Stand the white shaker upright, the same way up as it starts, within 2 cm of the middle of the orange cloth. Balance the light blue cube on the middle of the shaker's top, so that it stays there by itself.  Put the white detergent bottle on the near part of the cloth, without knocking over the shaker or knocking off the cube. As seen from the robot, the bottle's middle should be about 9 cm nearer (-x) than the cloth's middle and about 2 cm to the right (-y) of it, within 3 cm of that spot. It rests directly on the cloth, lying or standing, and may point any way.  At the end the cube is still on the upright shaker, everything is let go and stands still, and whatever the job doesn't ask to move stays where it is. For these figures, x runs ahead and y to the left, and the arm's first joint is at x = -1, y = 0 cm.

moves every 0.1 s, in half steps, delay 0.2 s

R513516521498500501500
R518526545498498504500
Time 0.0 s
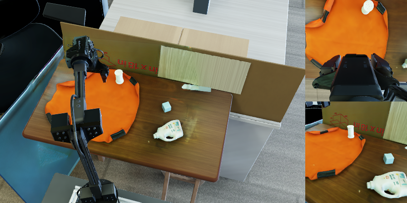C555 R457705415506600506402505517056

R528538557
R533544559495502504500
R530542559495502504500
R531542560495502504500
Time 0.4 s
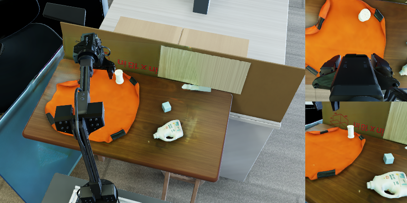C555 R461710423506600504401505516056

R529540555
R524536546495500504500
R514528535495500504500
R511526528
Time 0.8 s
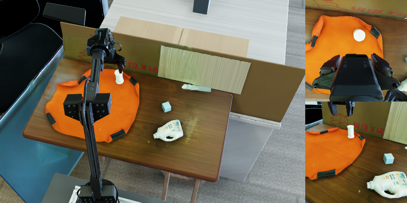C555 R468717434504600503401504517056

R507524520497500503500
R504518517
R503514516
R501510510497500503500
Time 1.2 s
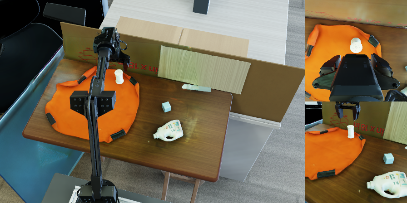C555 R471721439503600502401503517056

R498512507
R498514507
R498516507
R497514508
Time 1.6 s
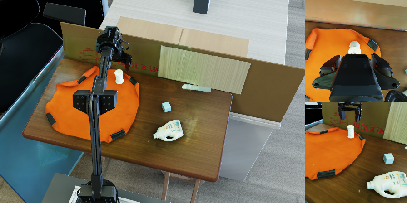C555 R472723441502600500402502517056

R497508505
R495504504
R495500504
R494500505
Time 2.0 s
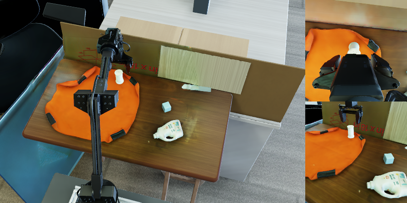C555 R472725441502600498402503517056

R495500504
R495500504
R494500502
R497500503
R497500503
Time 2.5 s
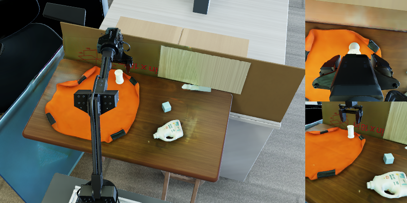C555 R472725441502600499402502517056

R493522501
R489542499
R490542498
R492538494
R492528497
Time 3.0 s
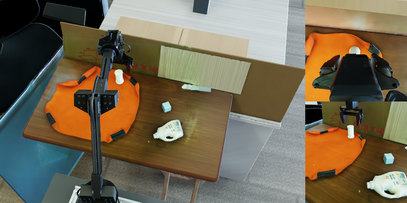C555 R472729443502600502401502517056

R495520497
R495512497497498500460
R496506498498500501460
R496504498498500501460
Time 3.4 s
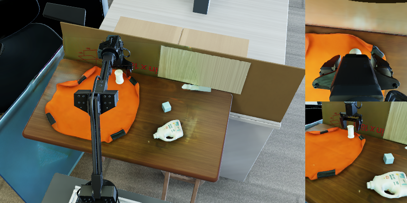C555 R472733443502600501401502517050

R496502498498500501473
R496502498498500501473
R497502500500500500473
R497466500
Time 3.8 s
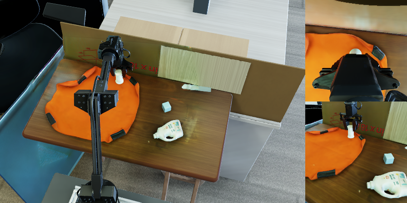C555 R471734443501600501401501517028

R499428498
R497444497
R500476500
R502490499
R502490499
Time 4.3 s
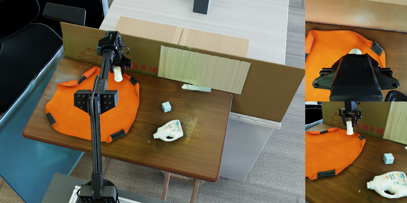C555 R471729442501600498401501517028

R500490497
R502490499
R502492499
R502492499
R502496499
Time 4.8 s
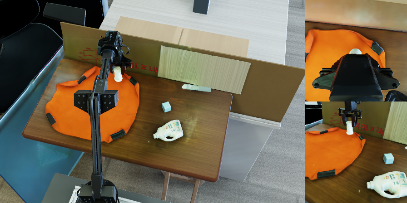C555 R471729442501600498401501517028

hold
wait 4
R490488488
R480478477
R463478463
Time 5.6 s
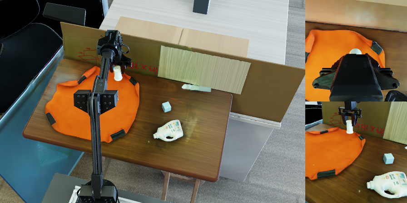C555 R471727442501600499401501517028

R451492452
R446500446
R446498449
R448502449
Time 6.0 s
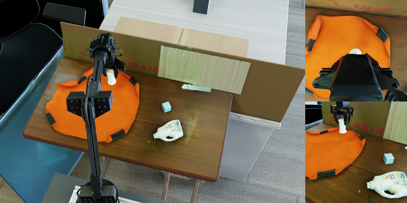C555 R465725434501600498402502517028

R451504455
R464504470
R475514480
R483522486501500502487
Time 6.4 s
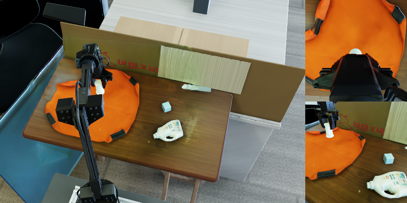C555 R456726424502600498401502516021

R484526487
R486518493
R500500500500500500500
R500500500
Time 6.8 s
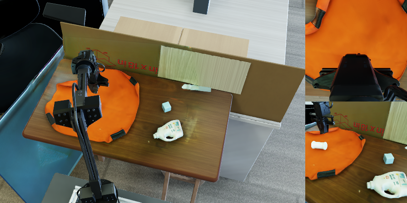C555 R453729421502600498401502516000

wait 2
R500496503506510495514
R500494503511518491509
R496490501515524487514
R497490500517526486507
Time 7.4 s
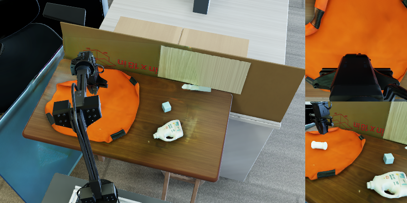C555 R452729421503600499403503522006

R497490500517526486514
R497490500515526484511
R495490497517526483516
R493494492515524484511
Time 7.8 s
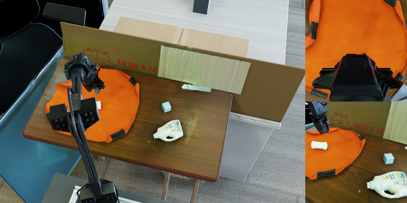C555 R452727420514599507410510543023

R493496492517526486515
R493498492518526484510
R493498492515526484513
R492500491515526484508
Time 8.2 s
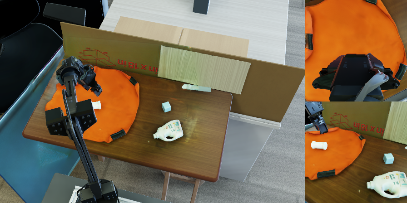C555 R452726419529595513424514564042

R495500491515526484500
R497502487513526484500
R497500487513526484500
R497502487513526484500
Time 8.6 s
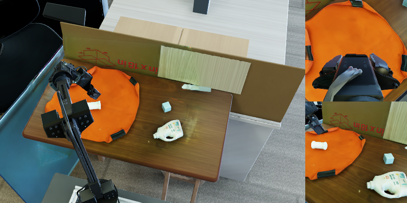C555 R451726418542589517441512580051

R496508490511526482500
R496510490511526482500
R498514491511528482500
R499518496511528482500
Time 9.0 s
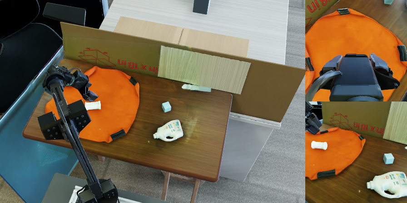C555 R450724416554582517461507592051

R497518497510524484500
R499516498508520485500
R497512500505516488500
R499512498502514490500
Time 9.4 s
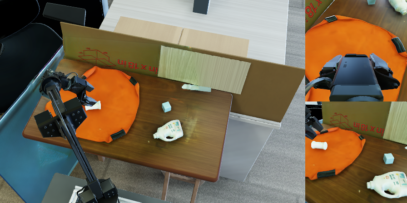C555 R451727414566575511481502598051

R498510501500506494500
R498508501
R498506501
R498504501
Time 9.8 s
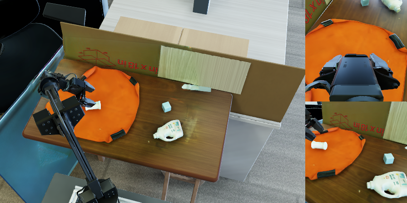C555 R451728414570571507489501599051

R498504501
R500504503
hold
hold
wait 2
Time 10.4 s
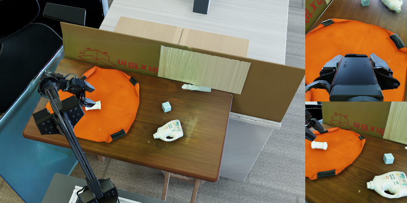C555 R451729414570571507489501599051

hold
R499524496
R499546493500498500500
R499548496
R502542496
R500530497
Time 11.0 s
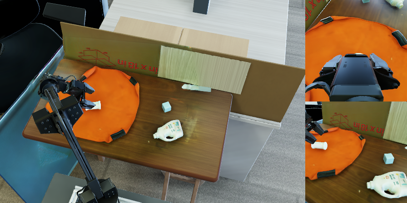C555 R450733414570571508489499599051

R500524500
R500514500500498503460
R500508500501498502460
R500502500501500502462
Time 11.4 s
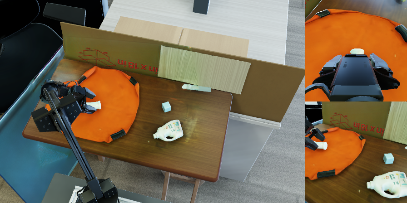C555 R450738414570571508489500599045

R500502500501500502478
R500502500501500502478
R498502501501498502478
R500466500
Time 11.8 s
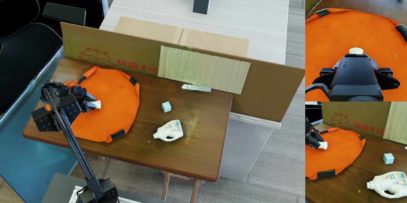C555 R450738414570570508489500599023

R500428500
R500446500
R500470500
R500490500
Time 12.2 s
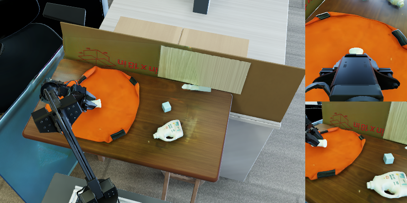C555 R451734413571570507488502599023

R502492499
R502492499
R500494500
R500494500
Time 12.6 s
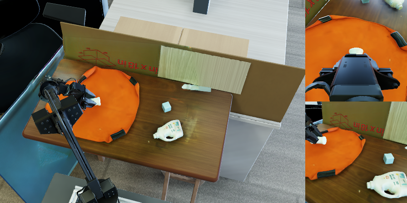C555 R451732413571570508488502599023

hold
hold
hold
hold
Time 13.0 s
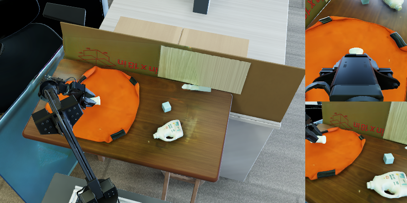C555 R451732413571570508488501599023

R500494500498502510490
R500488500497500518490
R500486506499500530490
R504492510499502538490
R507498515498502541490
R509498516499504538490
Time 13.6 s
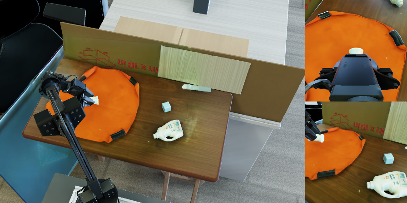C555 R450730412561579505487503599023

R507500515499504538490
R507502518499502538490
R509500516499502538490
R510500518499504538490
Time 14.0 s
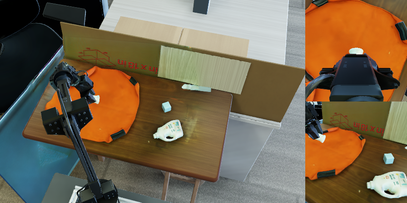C555 R450730414537593501487504599023

R510500518499504538490
R510502518499504538490
R510506518499506538490
R510510515497506537490
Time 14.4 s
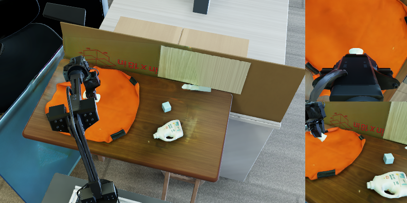C555 R449729416509600498486504599023

R510514512497504537490
R509520511494504536490
R509524508492506536490
R508524503492504536490
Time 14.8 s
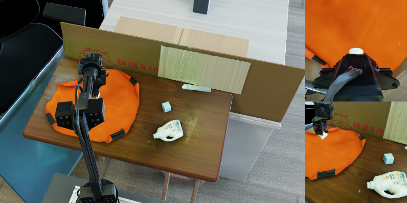C555 R449728419481598498485500599023

R506524500492504536490
R507522502492506536490
R506522500492504536490
R506522500492504536490
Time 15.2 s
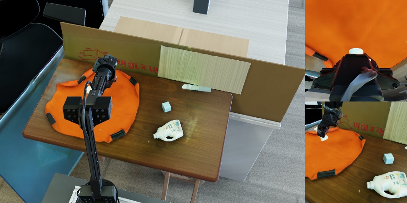C555 R449730420455589495486499599023

R507520502492504531490
R506520500492502525490
R506520500493502517490
R504522499494502511490
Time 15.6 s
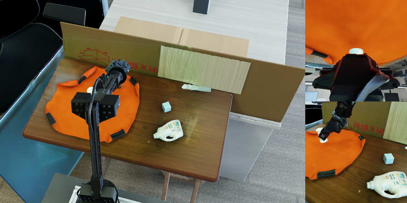C555 R449732420435576492487499599023

R503522500497502505490
R503522500
R501516502498502501526
R503512500497502500526
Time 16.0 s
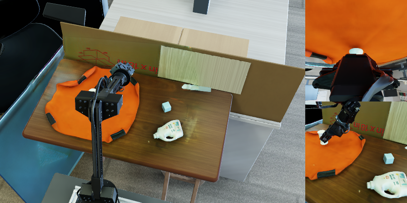C555 R449734420431572491486500599023

R502510499497502500521
R502512499
R502510499
R502510499
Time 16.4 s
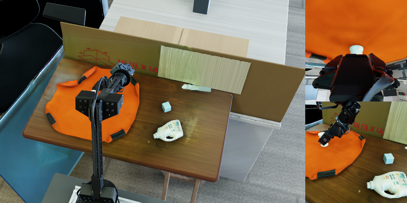C555 R449734420431571490486500599047

R503508500
R501506502
hold
hold
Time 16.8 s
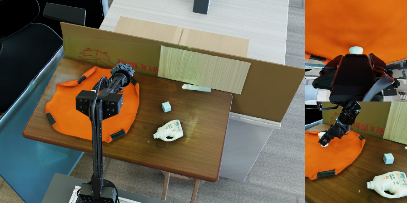C555 R449735420430571490486501599047

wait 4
R500480500
R500458500
R502440496502498496500
R506428498503496492500
R530440495508492485500
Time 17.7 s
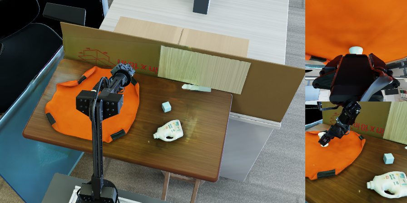C555 R449734420430571490488503599047

R554460493509490479500
R567478489507492478500
R572486488507492478500
R569488488507490478500
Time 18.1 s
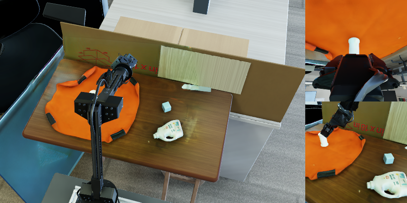C555 R456726419438578489485501599047

R570490487507492478500
R572490488507492478500
R570490490507492478500
R572490491507492478500
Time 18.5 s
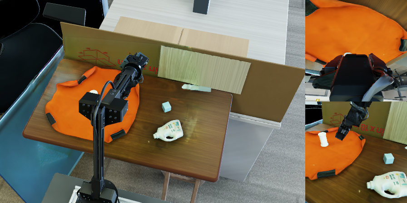C555 R470726417452587490479500598047

R570490490507492478500
R572490491509492477500
R572490491509492477500
R573490493509494477500
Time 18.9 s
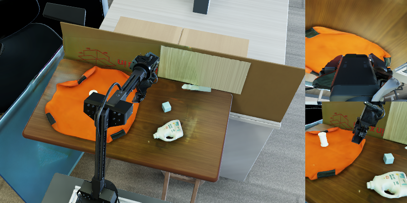C555 R484726414465593490472500596047

R573492493508492475500
R567500492509492477500
R557508493507494481500
R543510492504496486500
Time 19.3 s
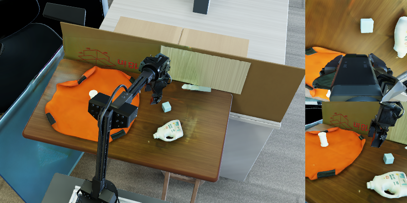C555 R498726413481598493467500594047

R530512495502496487500
R521516497502496487500
R516514497502496490500
R510514494500496494500
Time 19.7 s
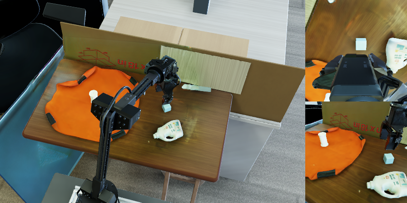C555 R507727413492600499465498594047

R509510495
R506512495498498494500
R505514496499498493500
R502516499500496494500
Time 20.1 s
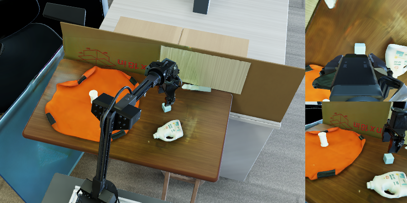C555 R509730413496600501463498593047

R502516499499496496500
R500510497
R500504497
hold
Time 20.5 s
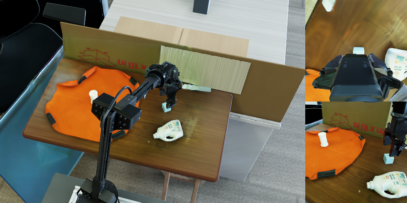C555 R510732413499600502463498593047

hold
R497516497
R498530494497500497500
R496532495
R497528497
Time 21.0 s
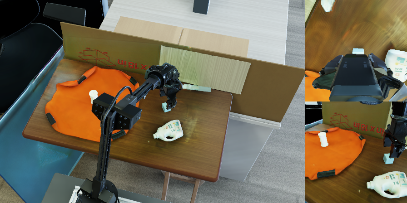C555 R510734413500600502462498593047

R497520500
R497516500
R497508500500500500460
R496504498500500500460
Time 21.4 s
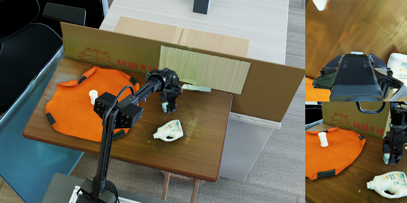C555 R510739412500600501463499593047

R496502498497500500467
R497502500498500501478
R497500500500500500478
R494500500500498500478
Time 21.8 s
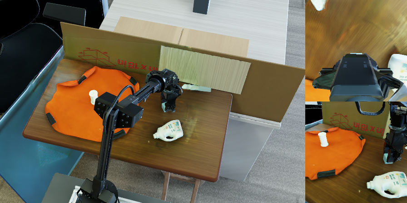C555 R510740412500600501463499593023

R497464500
R497428500
R498444501
R502466506
R502486499
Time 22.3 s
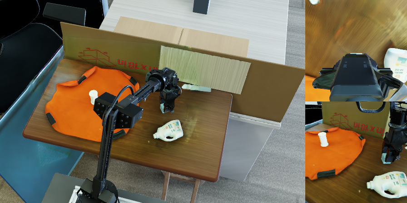C555 R509736411497600497463502593023

R502490499
R500490500
R500490500
R500492500
R501494502
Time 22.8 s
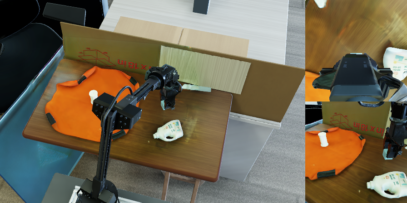C555 R510734411498600498463501593023

hold
hold
hold
hold
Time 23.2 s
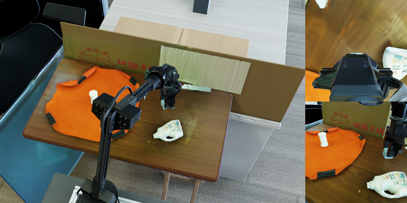C555 R510734411498600499463501593023

R497480500
R496462501
R486446502
R476442505
R457450508
R444462511
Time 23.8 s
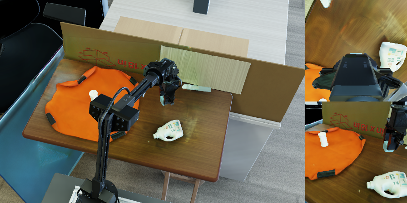C555 R508726411498600498463501593023

R433478511
R426492509
R426498509
R427504507
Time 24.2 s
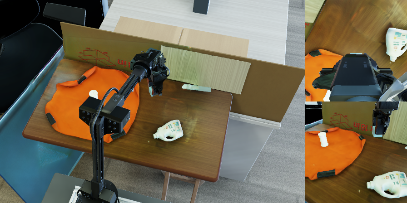C555 R498718414499600500463500593023

R426506509
R427506510
R425506512
R424508510
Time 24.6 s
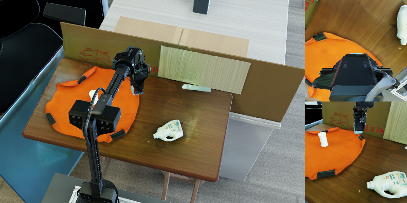C555 R484718415499600498463501593024

R424506510500496500490
R424504510
R425502512
R427504510
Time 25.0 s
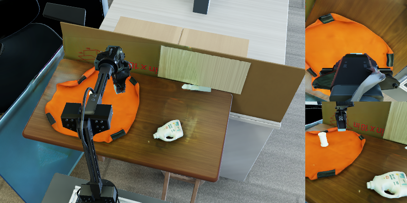C555 R470719416500600498463502593024

R451506505
R460510506
R460510506
R458512507
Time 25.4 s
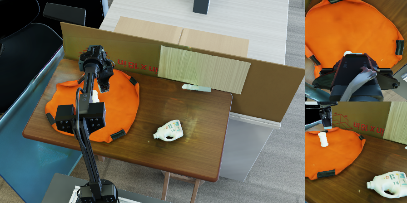C555 R459719417501600498462502592024

R466510506
R477518504
R481522506
R483522504
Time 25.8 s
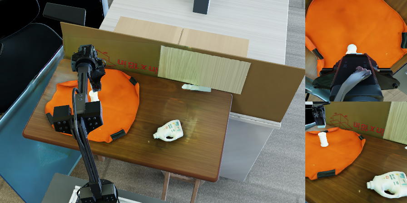C555 R453719418501600499462501592024

R485520505
R489516502
R493518504
R495524504
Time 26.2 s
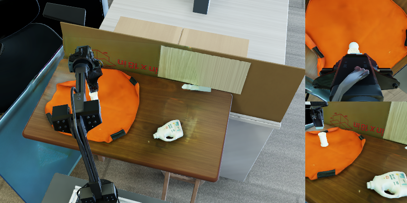C555 R450721418501600499461501592024

R497526503
R497520500
R496514501
R496512501
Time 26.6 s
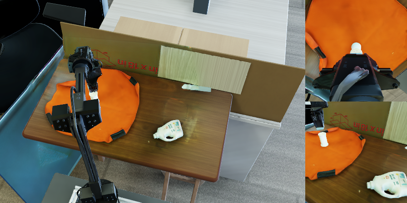C555 R450722419501600501461500592024

R498512501
R498512501
R497512503
R497508500
R499506498
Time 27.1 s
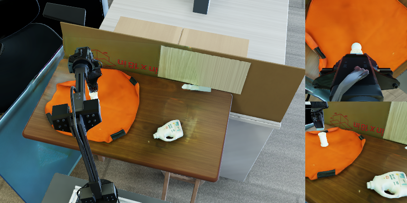C555 R450723420501600501461500592024

hold
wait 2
R501506502
R503512500
R504516499
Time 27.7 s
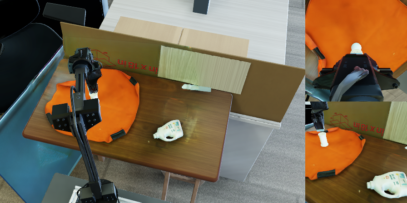C555 R450723420501600500461500592024

R503512497
R502510499
R502512499
R503508500500498500520
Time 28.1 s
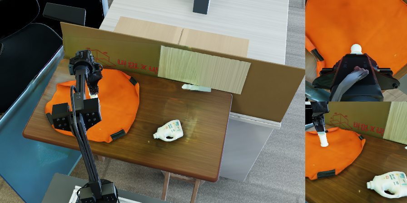C555 R450726420501600500461500592024

R503504500500498500520
R500502500500500500516
hold
hold
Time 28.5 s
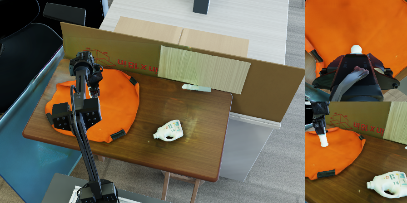C555 R450727420501600501461500592041

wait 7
R506474495
R511448491
R531450478
R552464466503502500500
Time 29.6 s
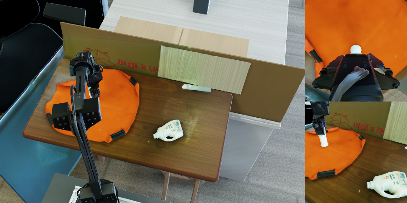C555 R450727418501600498461502592042

R564472461504506502500
R566484457
R563486456
R564486458
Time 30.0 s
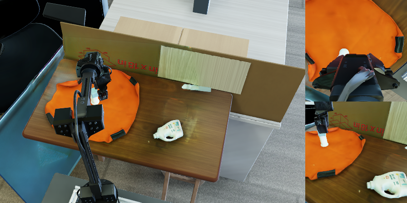C555 R459722412501600497461503592042

R564488458504504499500
R564490458504506499500
R564490458504506499500
R563488459506504500500
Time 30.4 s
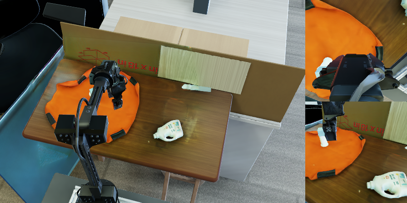C555 R470722403500600497462503592042

R564490458503504500495
R564490458503506500495
R564494458504506499495
R563496456504506499500
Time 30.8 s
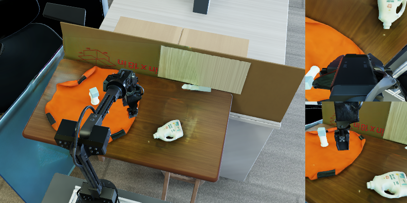C555 R482721395499600497463502593039

R558506460504506499500
R549514465
R535512473
R524516482
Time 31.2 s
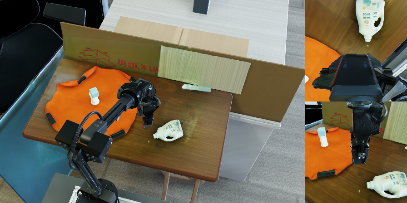C555 R493723388499600498465501594036

R516520488
R512520490
R510514494
R509512495
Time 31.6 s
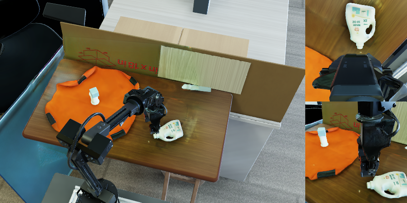C555 R498726385500600501466499594036

R506512495
R505514496
R503514497498502501500
R503514497
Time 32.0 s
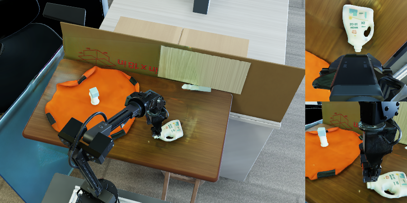C555 R499728384500600501466499594036

R503510497
R502504499
hold
hold
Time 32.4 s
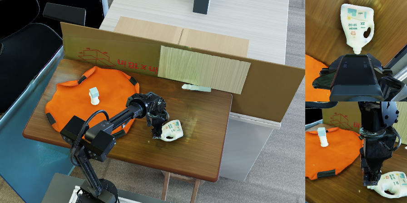C555 R499731384500600500466500594036

hold
R502518499
R500536497
R498538494
R497532497
R497522500
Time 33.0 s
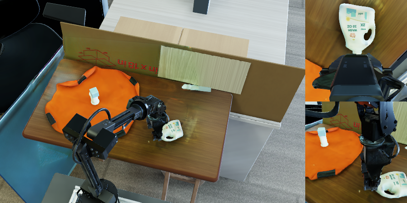C555 R499735383501600500466500594036

R497518500
R497510500500500500465
R497504500500500500465
R497502500500500500479
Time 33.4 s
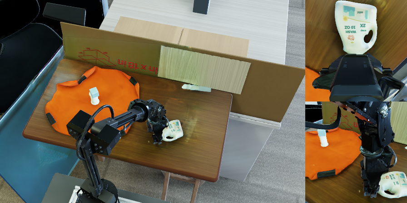C555 R500739383501600500466500594029

R500500500500500500488
R498500501500500500488
R498500501500500500489
R497464500
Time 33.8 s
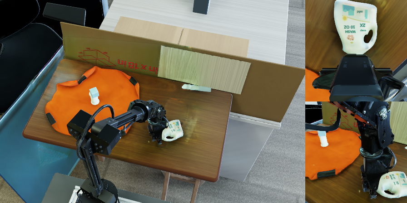C555 R500739383501600500466500594013

R500428500
R500444500
R504470507506500498490
R501490502
R500490500
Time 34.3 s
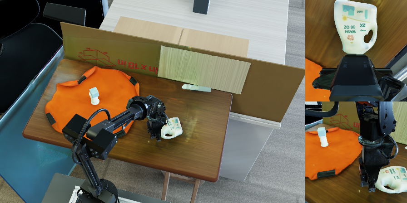C555 R498734382499600498466502594013

R500492500
R500492500
R501492502
R501496502
hold
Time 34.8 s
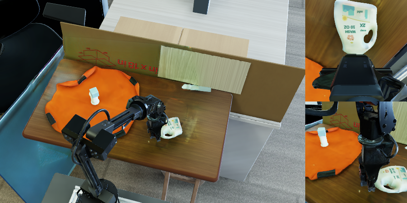C555 R498733382499600498466502594013

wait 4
R483490502
R466482503
R447486506
R433494511
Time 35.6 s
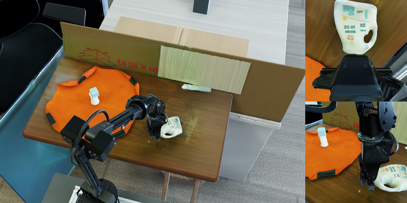C555 R497731382499600498468501595013

R427500510
R426504509
R427506507
R427506507
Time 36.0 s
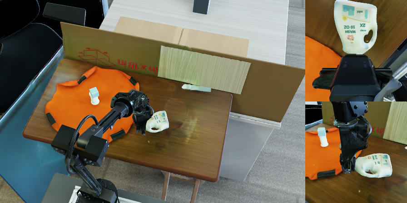C555 R486729385501600500468500595013

R426506509
R426506509
R426508509
R424508507
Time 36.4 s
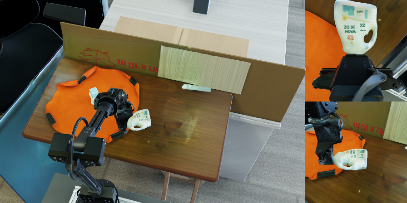C555 R473729387501600499468501595013

R424506510
R424508510
R427508510
R428508509
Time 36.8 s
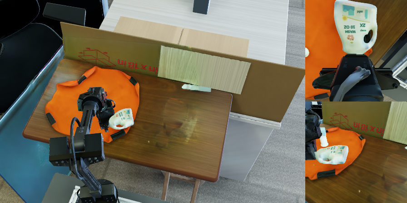C555 R459730388501600499468501595012

R427514510
R434518509
R453518506
R464522504
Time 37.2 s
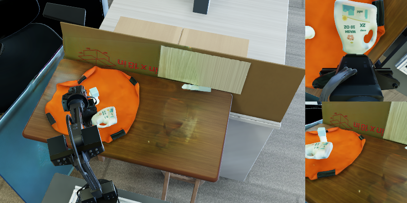C555 R446730390501600500468501595012

R471526506
R473526505
R480520501
R484520500
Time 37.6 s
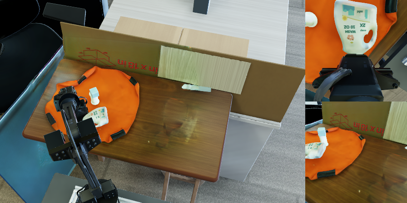C555 R440733392501600500466500594012

R490522501
R492524499
R494522500
R496522498
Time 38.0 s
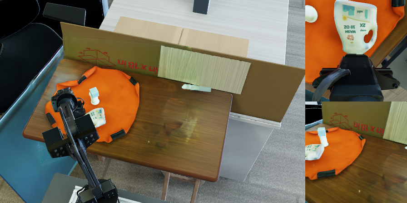C555 R438736392501600501466500594012

R496522498
R497520497
R497514497497500500527
R497510497497500500527
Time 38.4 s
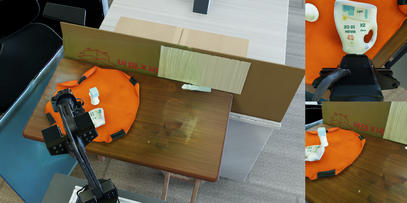C555 R437737393500600502466499594012

R496508498499500498520
R497508497
R497510497
R500506500
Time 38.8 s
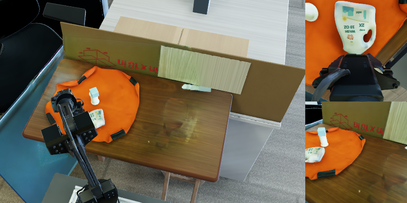C555 R437738393500600501466499594037

R500504500
hold
hold
hold
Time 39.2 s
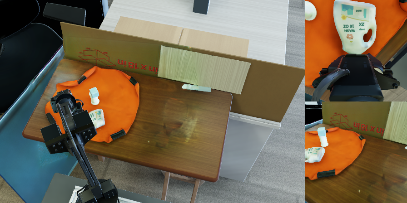C555 R436739393501600501466500594037

hold
R500468500
R500436500
R495424488
R486420483505500503500
R486442475
R488460474
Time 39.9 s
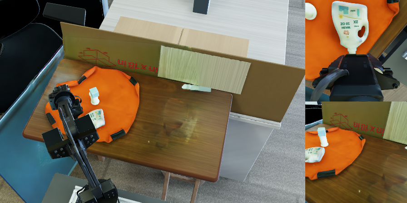C555 R436731391501600497468504595037

R493478482
R498488491
R503492497
R503492497
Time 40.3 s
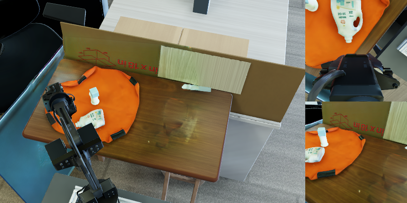C555 R433725388500600499467501594037

R503494497
R505494496
R502496499
hold
hold
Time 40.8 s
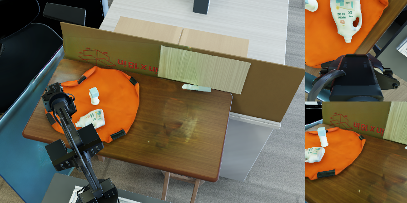C555 R433724387500600499467501594037

hold
R505482506
R509464513500498500500
R519462537501496502506
R529472555501496502506
R538492565500500500506
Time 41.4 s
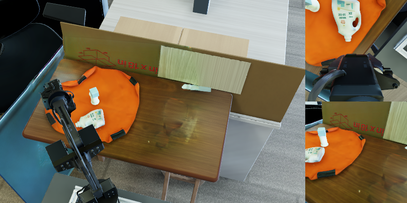C555 R434720388501600498465502594038

R539506567499498498500
R541512565
R541512565497500500500
R539512561497498500500
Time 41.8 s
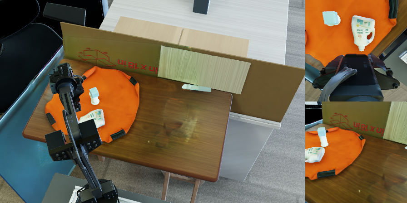C555 R440716400499600501461499592045

R536512554
R528510542
R522510534497500500500
R518512527
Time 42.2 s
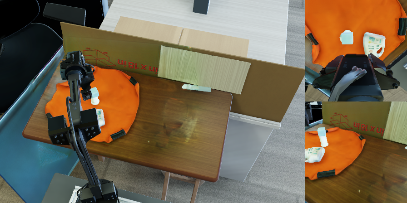C555 R446716411499600501459499591045

R517514523497498500500
R516514518
R513512515
R510512512
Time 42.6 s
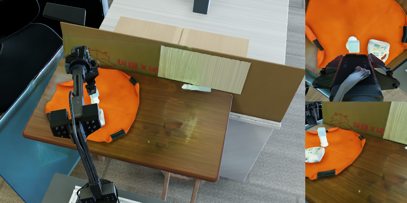C555 R449717416499600501458499591045

R509516511
R510520512
R508518512
R507512508
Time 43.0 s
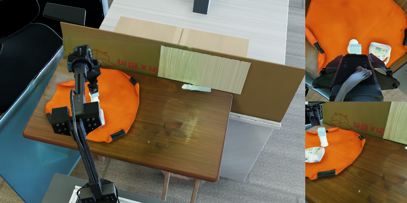C555 R450718417500600500458500591045

R505508506
R502506506
R505506506
R505508506
R504506505
R503504503
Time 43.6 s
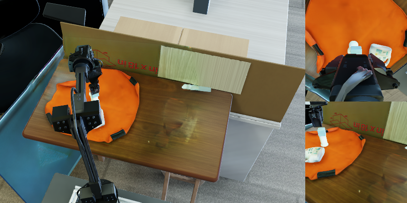C555 R450720418500600499458501591045

hold
hold
R495518497
R493532492500504500500
R491534489
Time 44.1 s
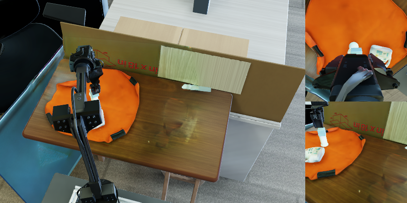C555 R451720419500600500458500591045

R491532487
R494524490
R493518492
R493510495497500500460
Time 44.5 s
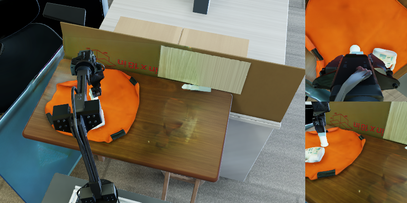C555 R451725419500600502459498591045

R495506497498500501460
R496504495498500501469
R495502497498500501478
R495502497499500498478
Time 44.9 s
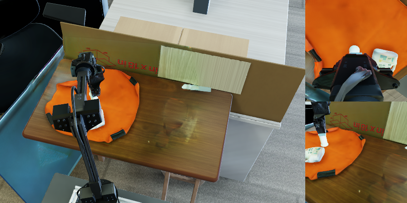C555 R451726418500600501460499591023

R496504495499500498478
R495466497
R496432495
R496444498
R498472504
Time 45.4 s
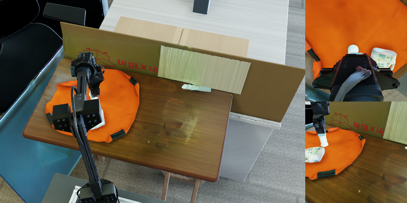C555 R451725417500600498460502592023

R499488498
R500490497
R500490497
R500490497
R500492500
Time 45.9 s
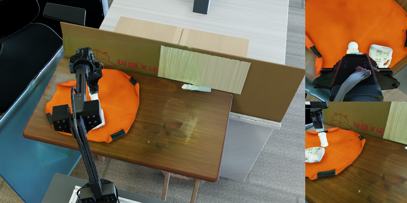C555 R450722417500600498460502591023

R497492500
hold
hold
hold
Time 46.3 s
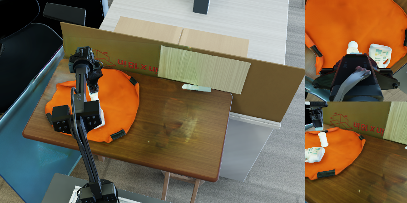C555 R450721417500600498460502592023

hold
R500510503
R500518506
R498520507
R499522508
R498522507
R498522504
R500524503
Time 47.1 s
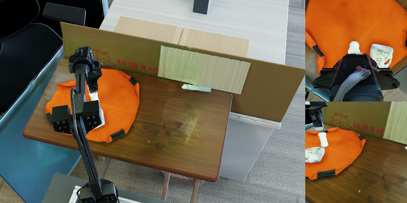C555 R450721418500600500460500592023

R500522503
R498518501
R498514501
R498512501
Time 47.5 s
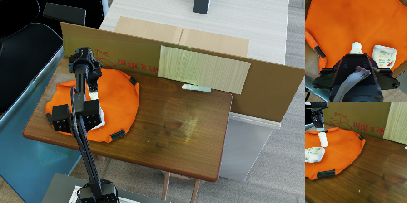C555 R450722419500600501460498592023

R501512502
R500514500
R501512502
R500510500
R500504500
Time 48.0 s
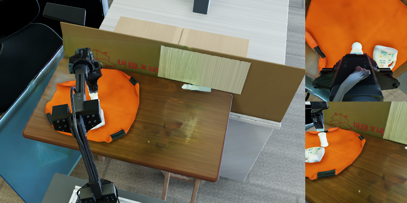C555 R450723419500600501460499592023

hold
hold
hold
hold
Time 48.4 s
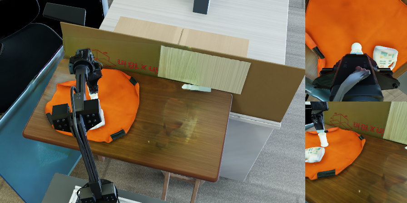C555 R450724419500600501460499592023

R500506500
R500512500
R499512498
R499512498
R499510498
R500504500500500500526
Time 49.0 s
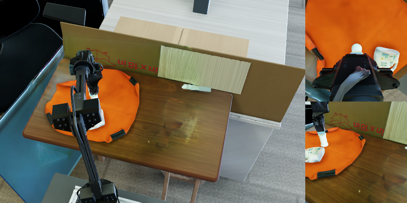C555 R450726419500600501460499592023

R500502500498500501526
R500502500498500501521
hold
hold
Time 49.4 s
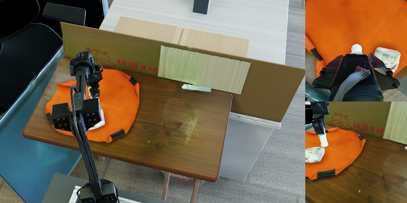C555 R450727419500600501460499592046

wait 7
R502478499
R504456499
R505440496
R504430502
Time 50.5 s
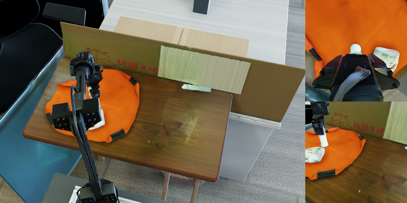C555 R450726418500600498460502592048

R512426495
R521430487
R524448482
R521460482
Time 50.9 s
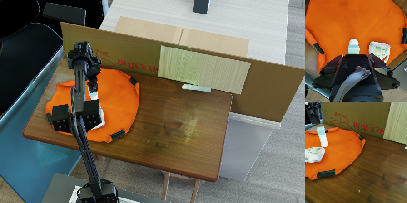C555 R450716417500600496460503591048

R514478488
R508486493
R505492496
R505492496
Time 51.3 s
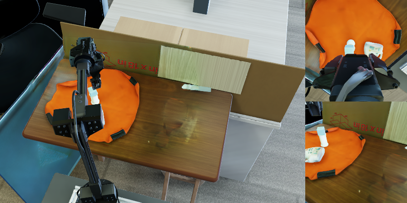C555 R453710416499600498460501592048

R505492496
R502492496
R503494497
R502496499
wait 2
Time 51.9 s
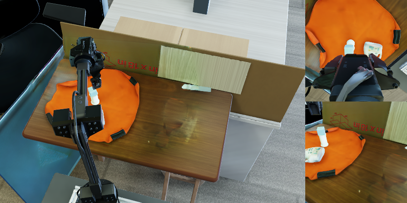C555 R453709415499600499460501592048

hold
hold
hold
hold
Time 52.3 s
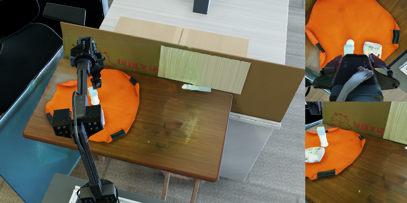C555 R453709415499600499460501592048

hold
hold
hold
hold
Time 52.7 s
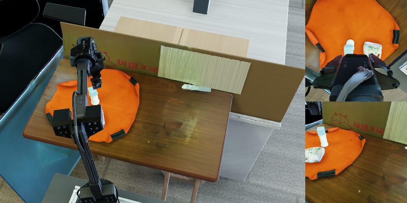C555 R453709415499600499460501592048

hold
hold
hold
hold
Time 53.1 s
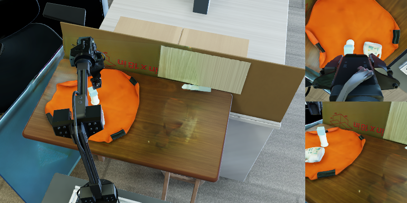C555 R453709415499600499460501592048

done
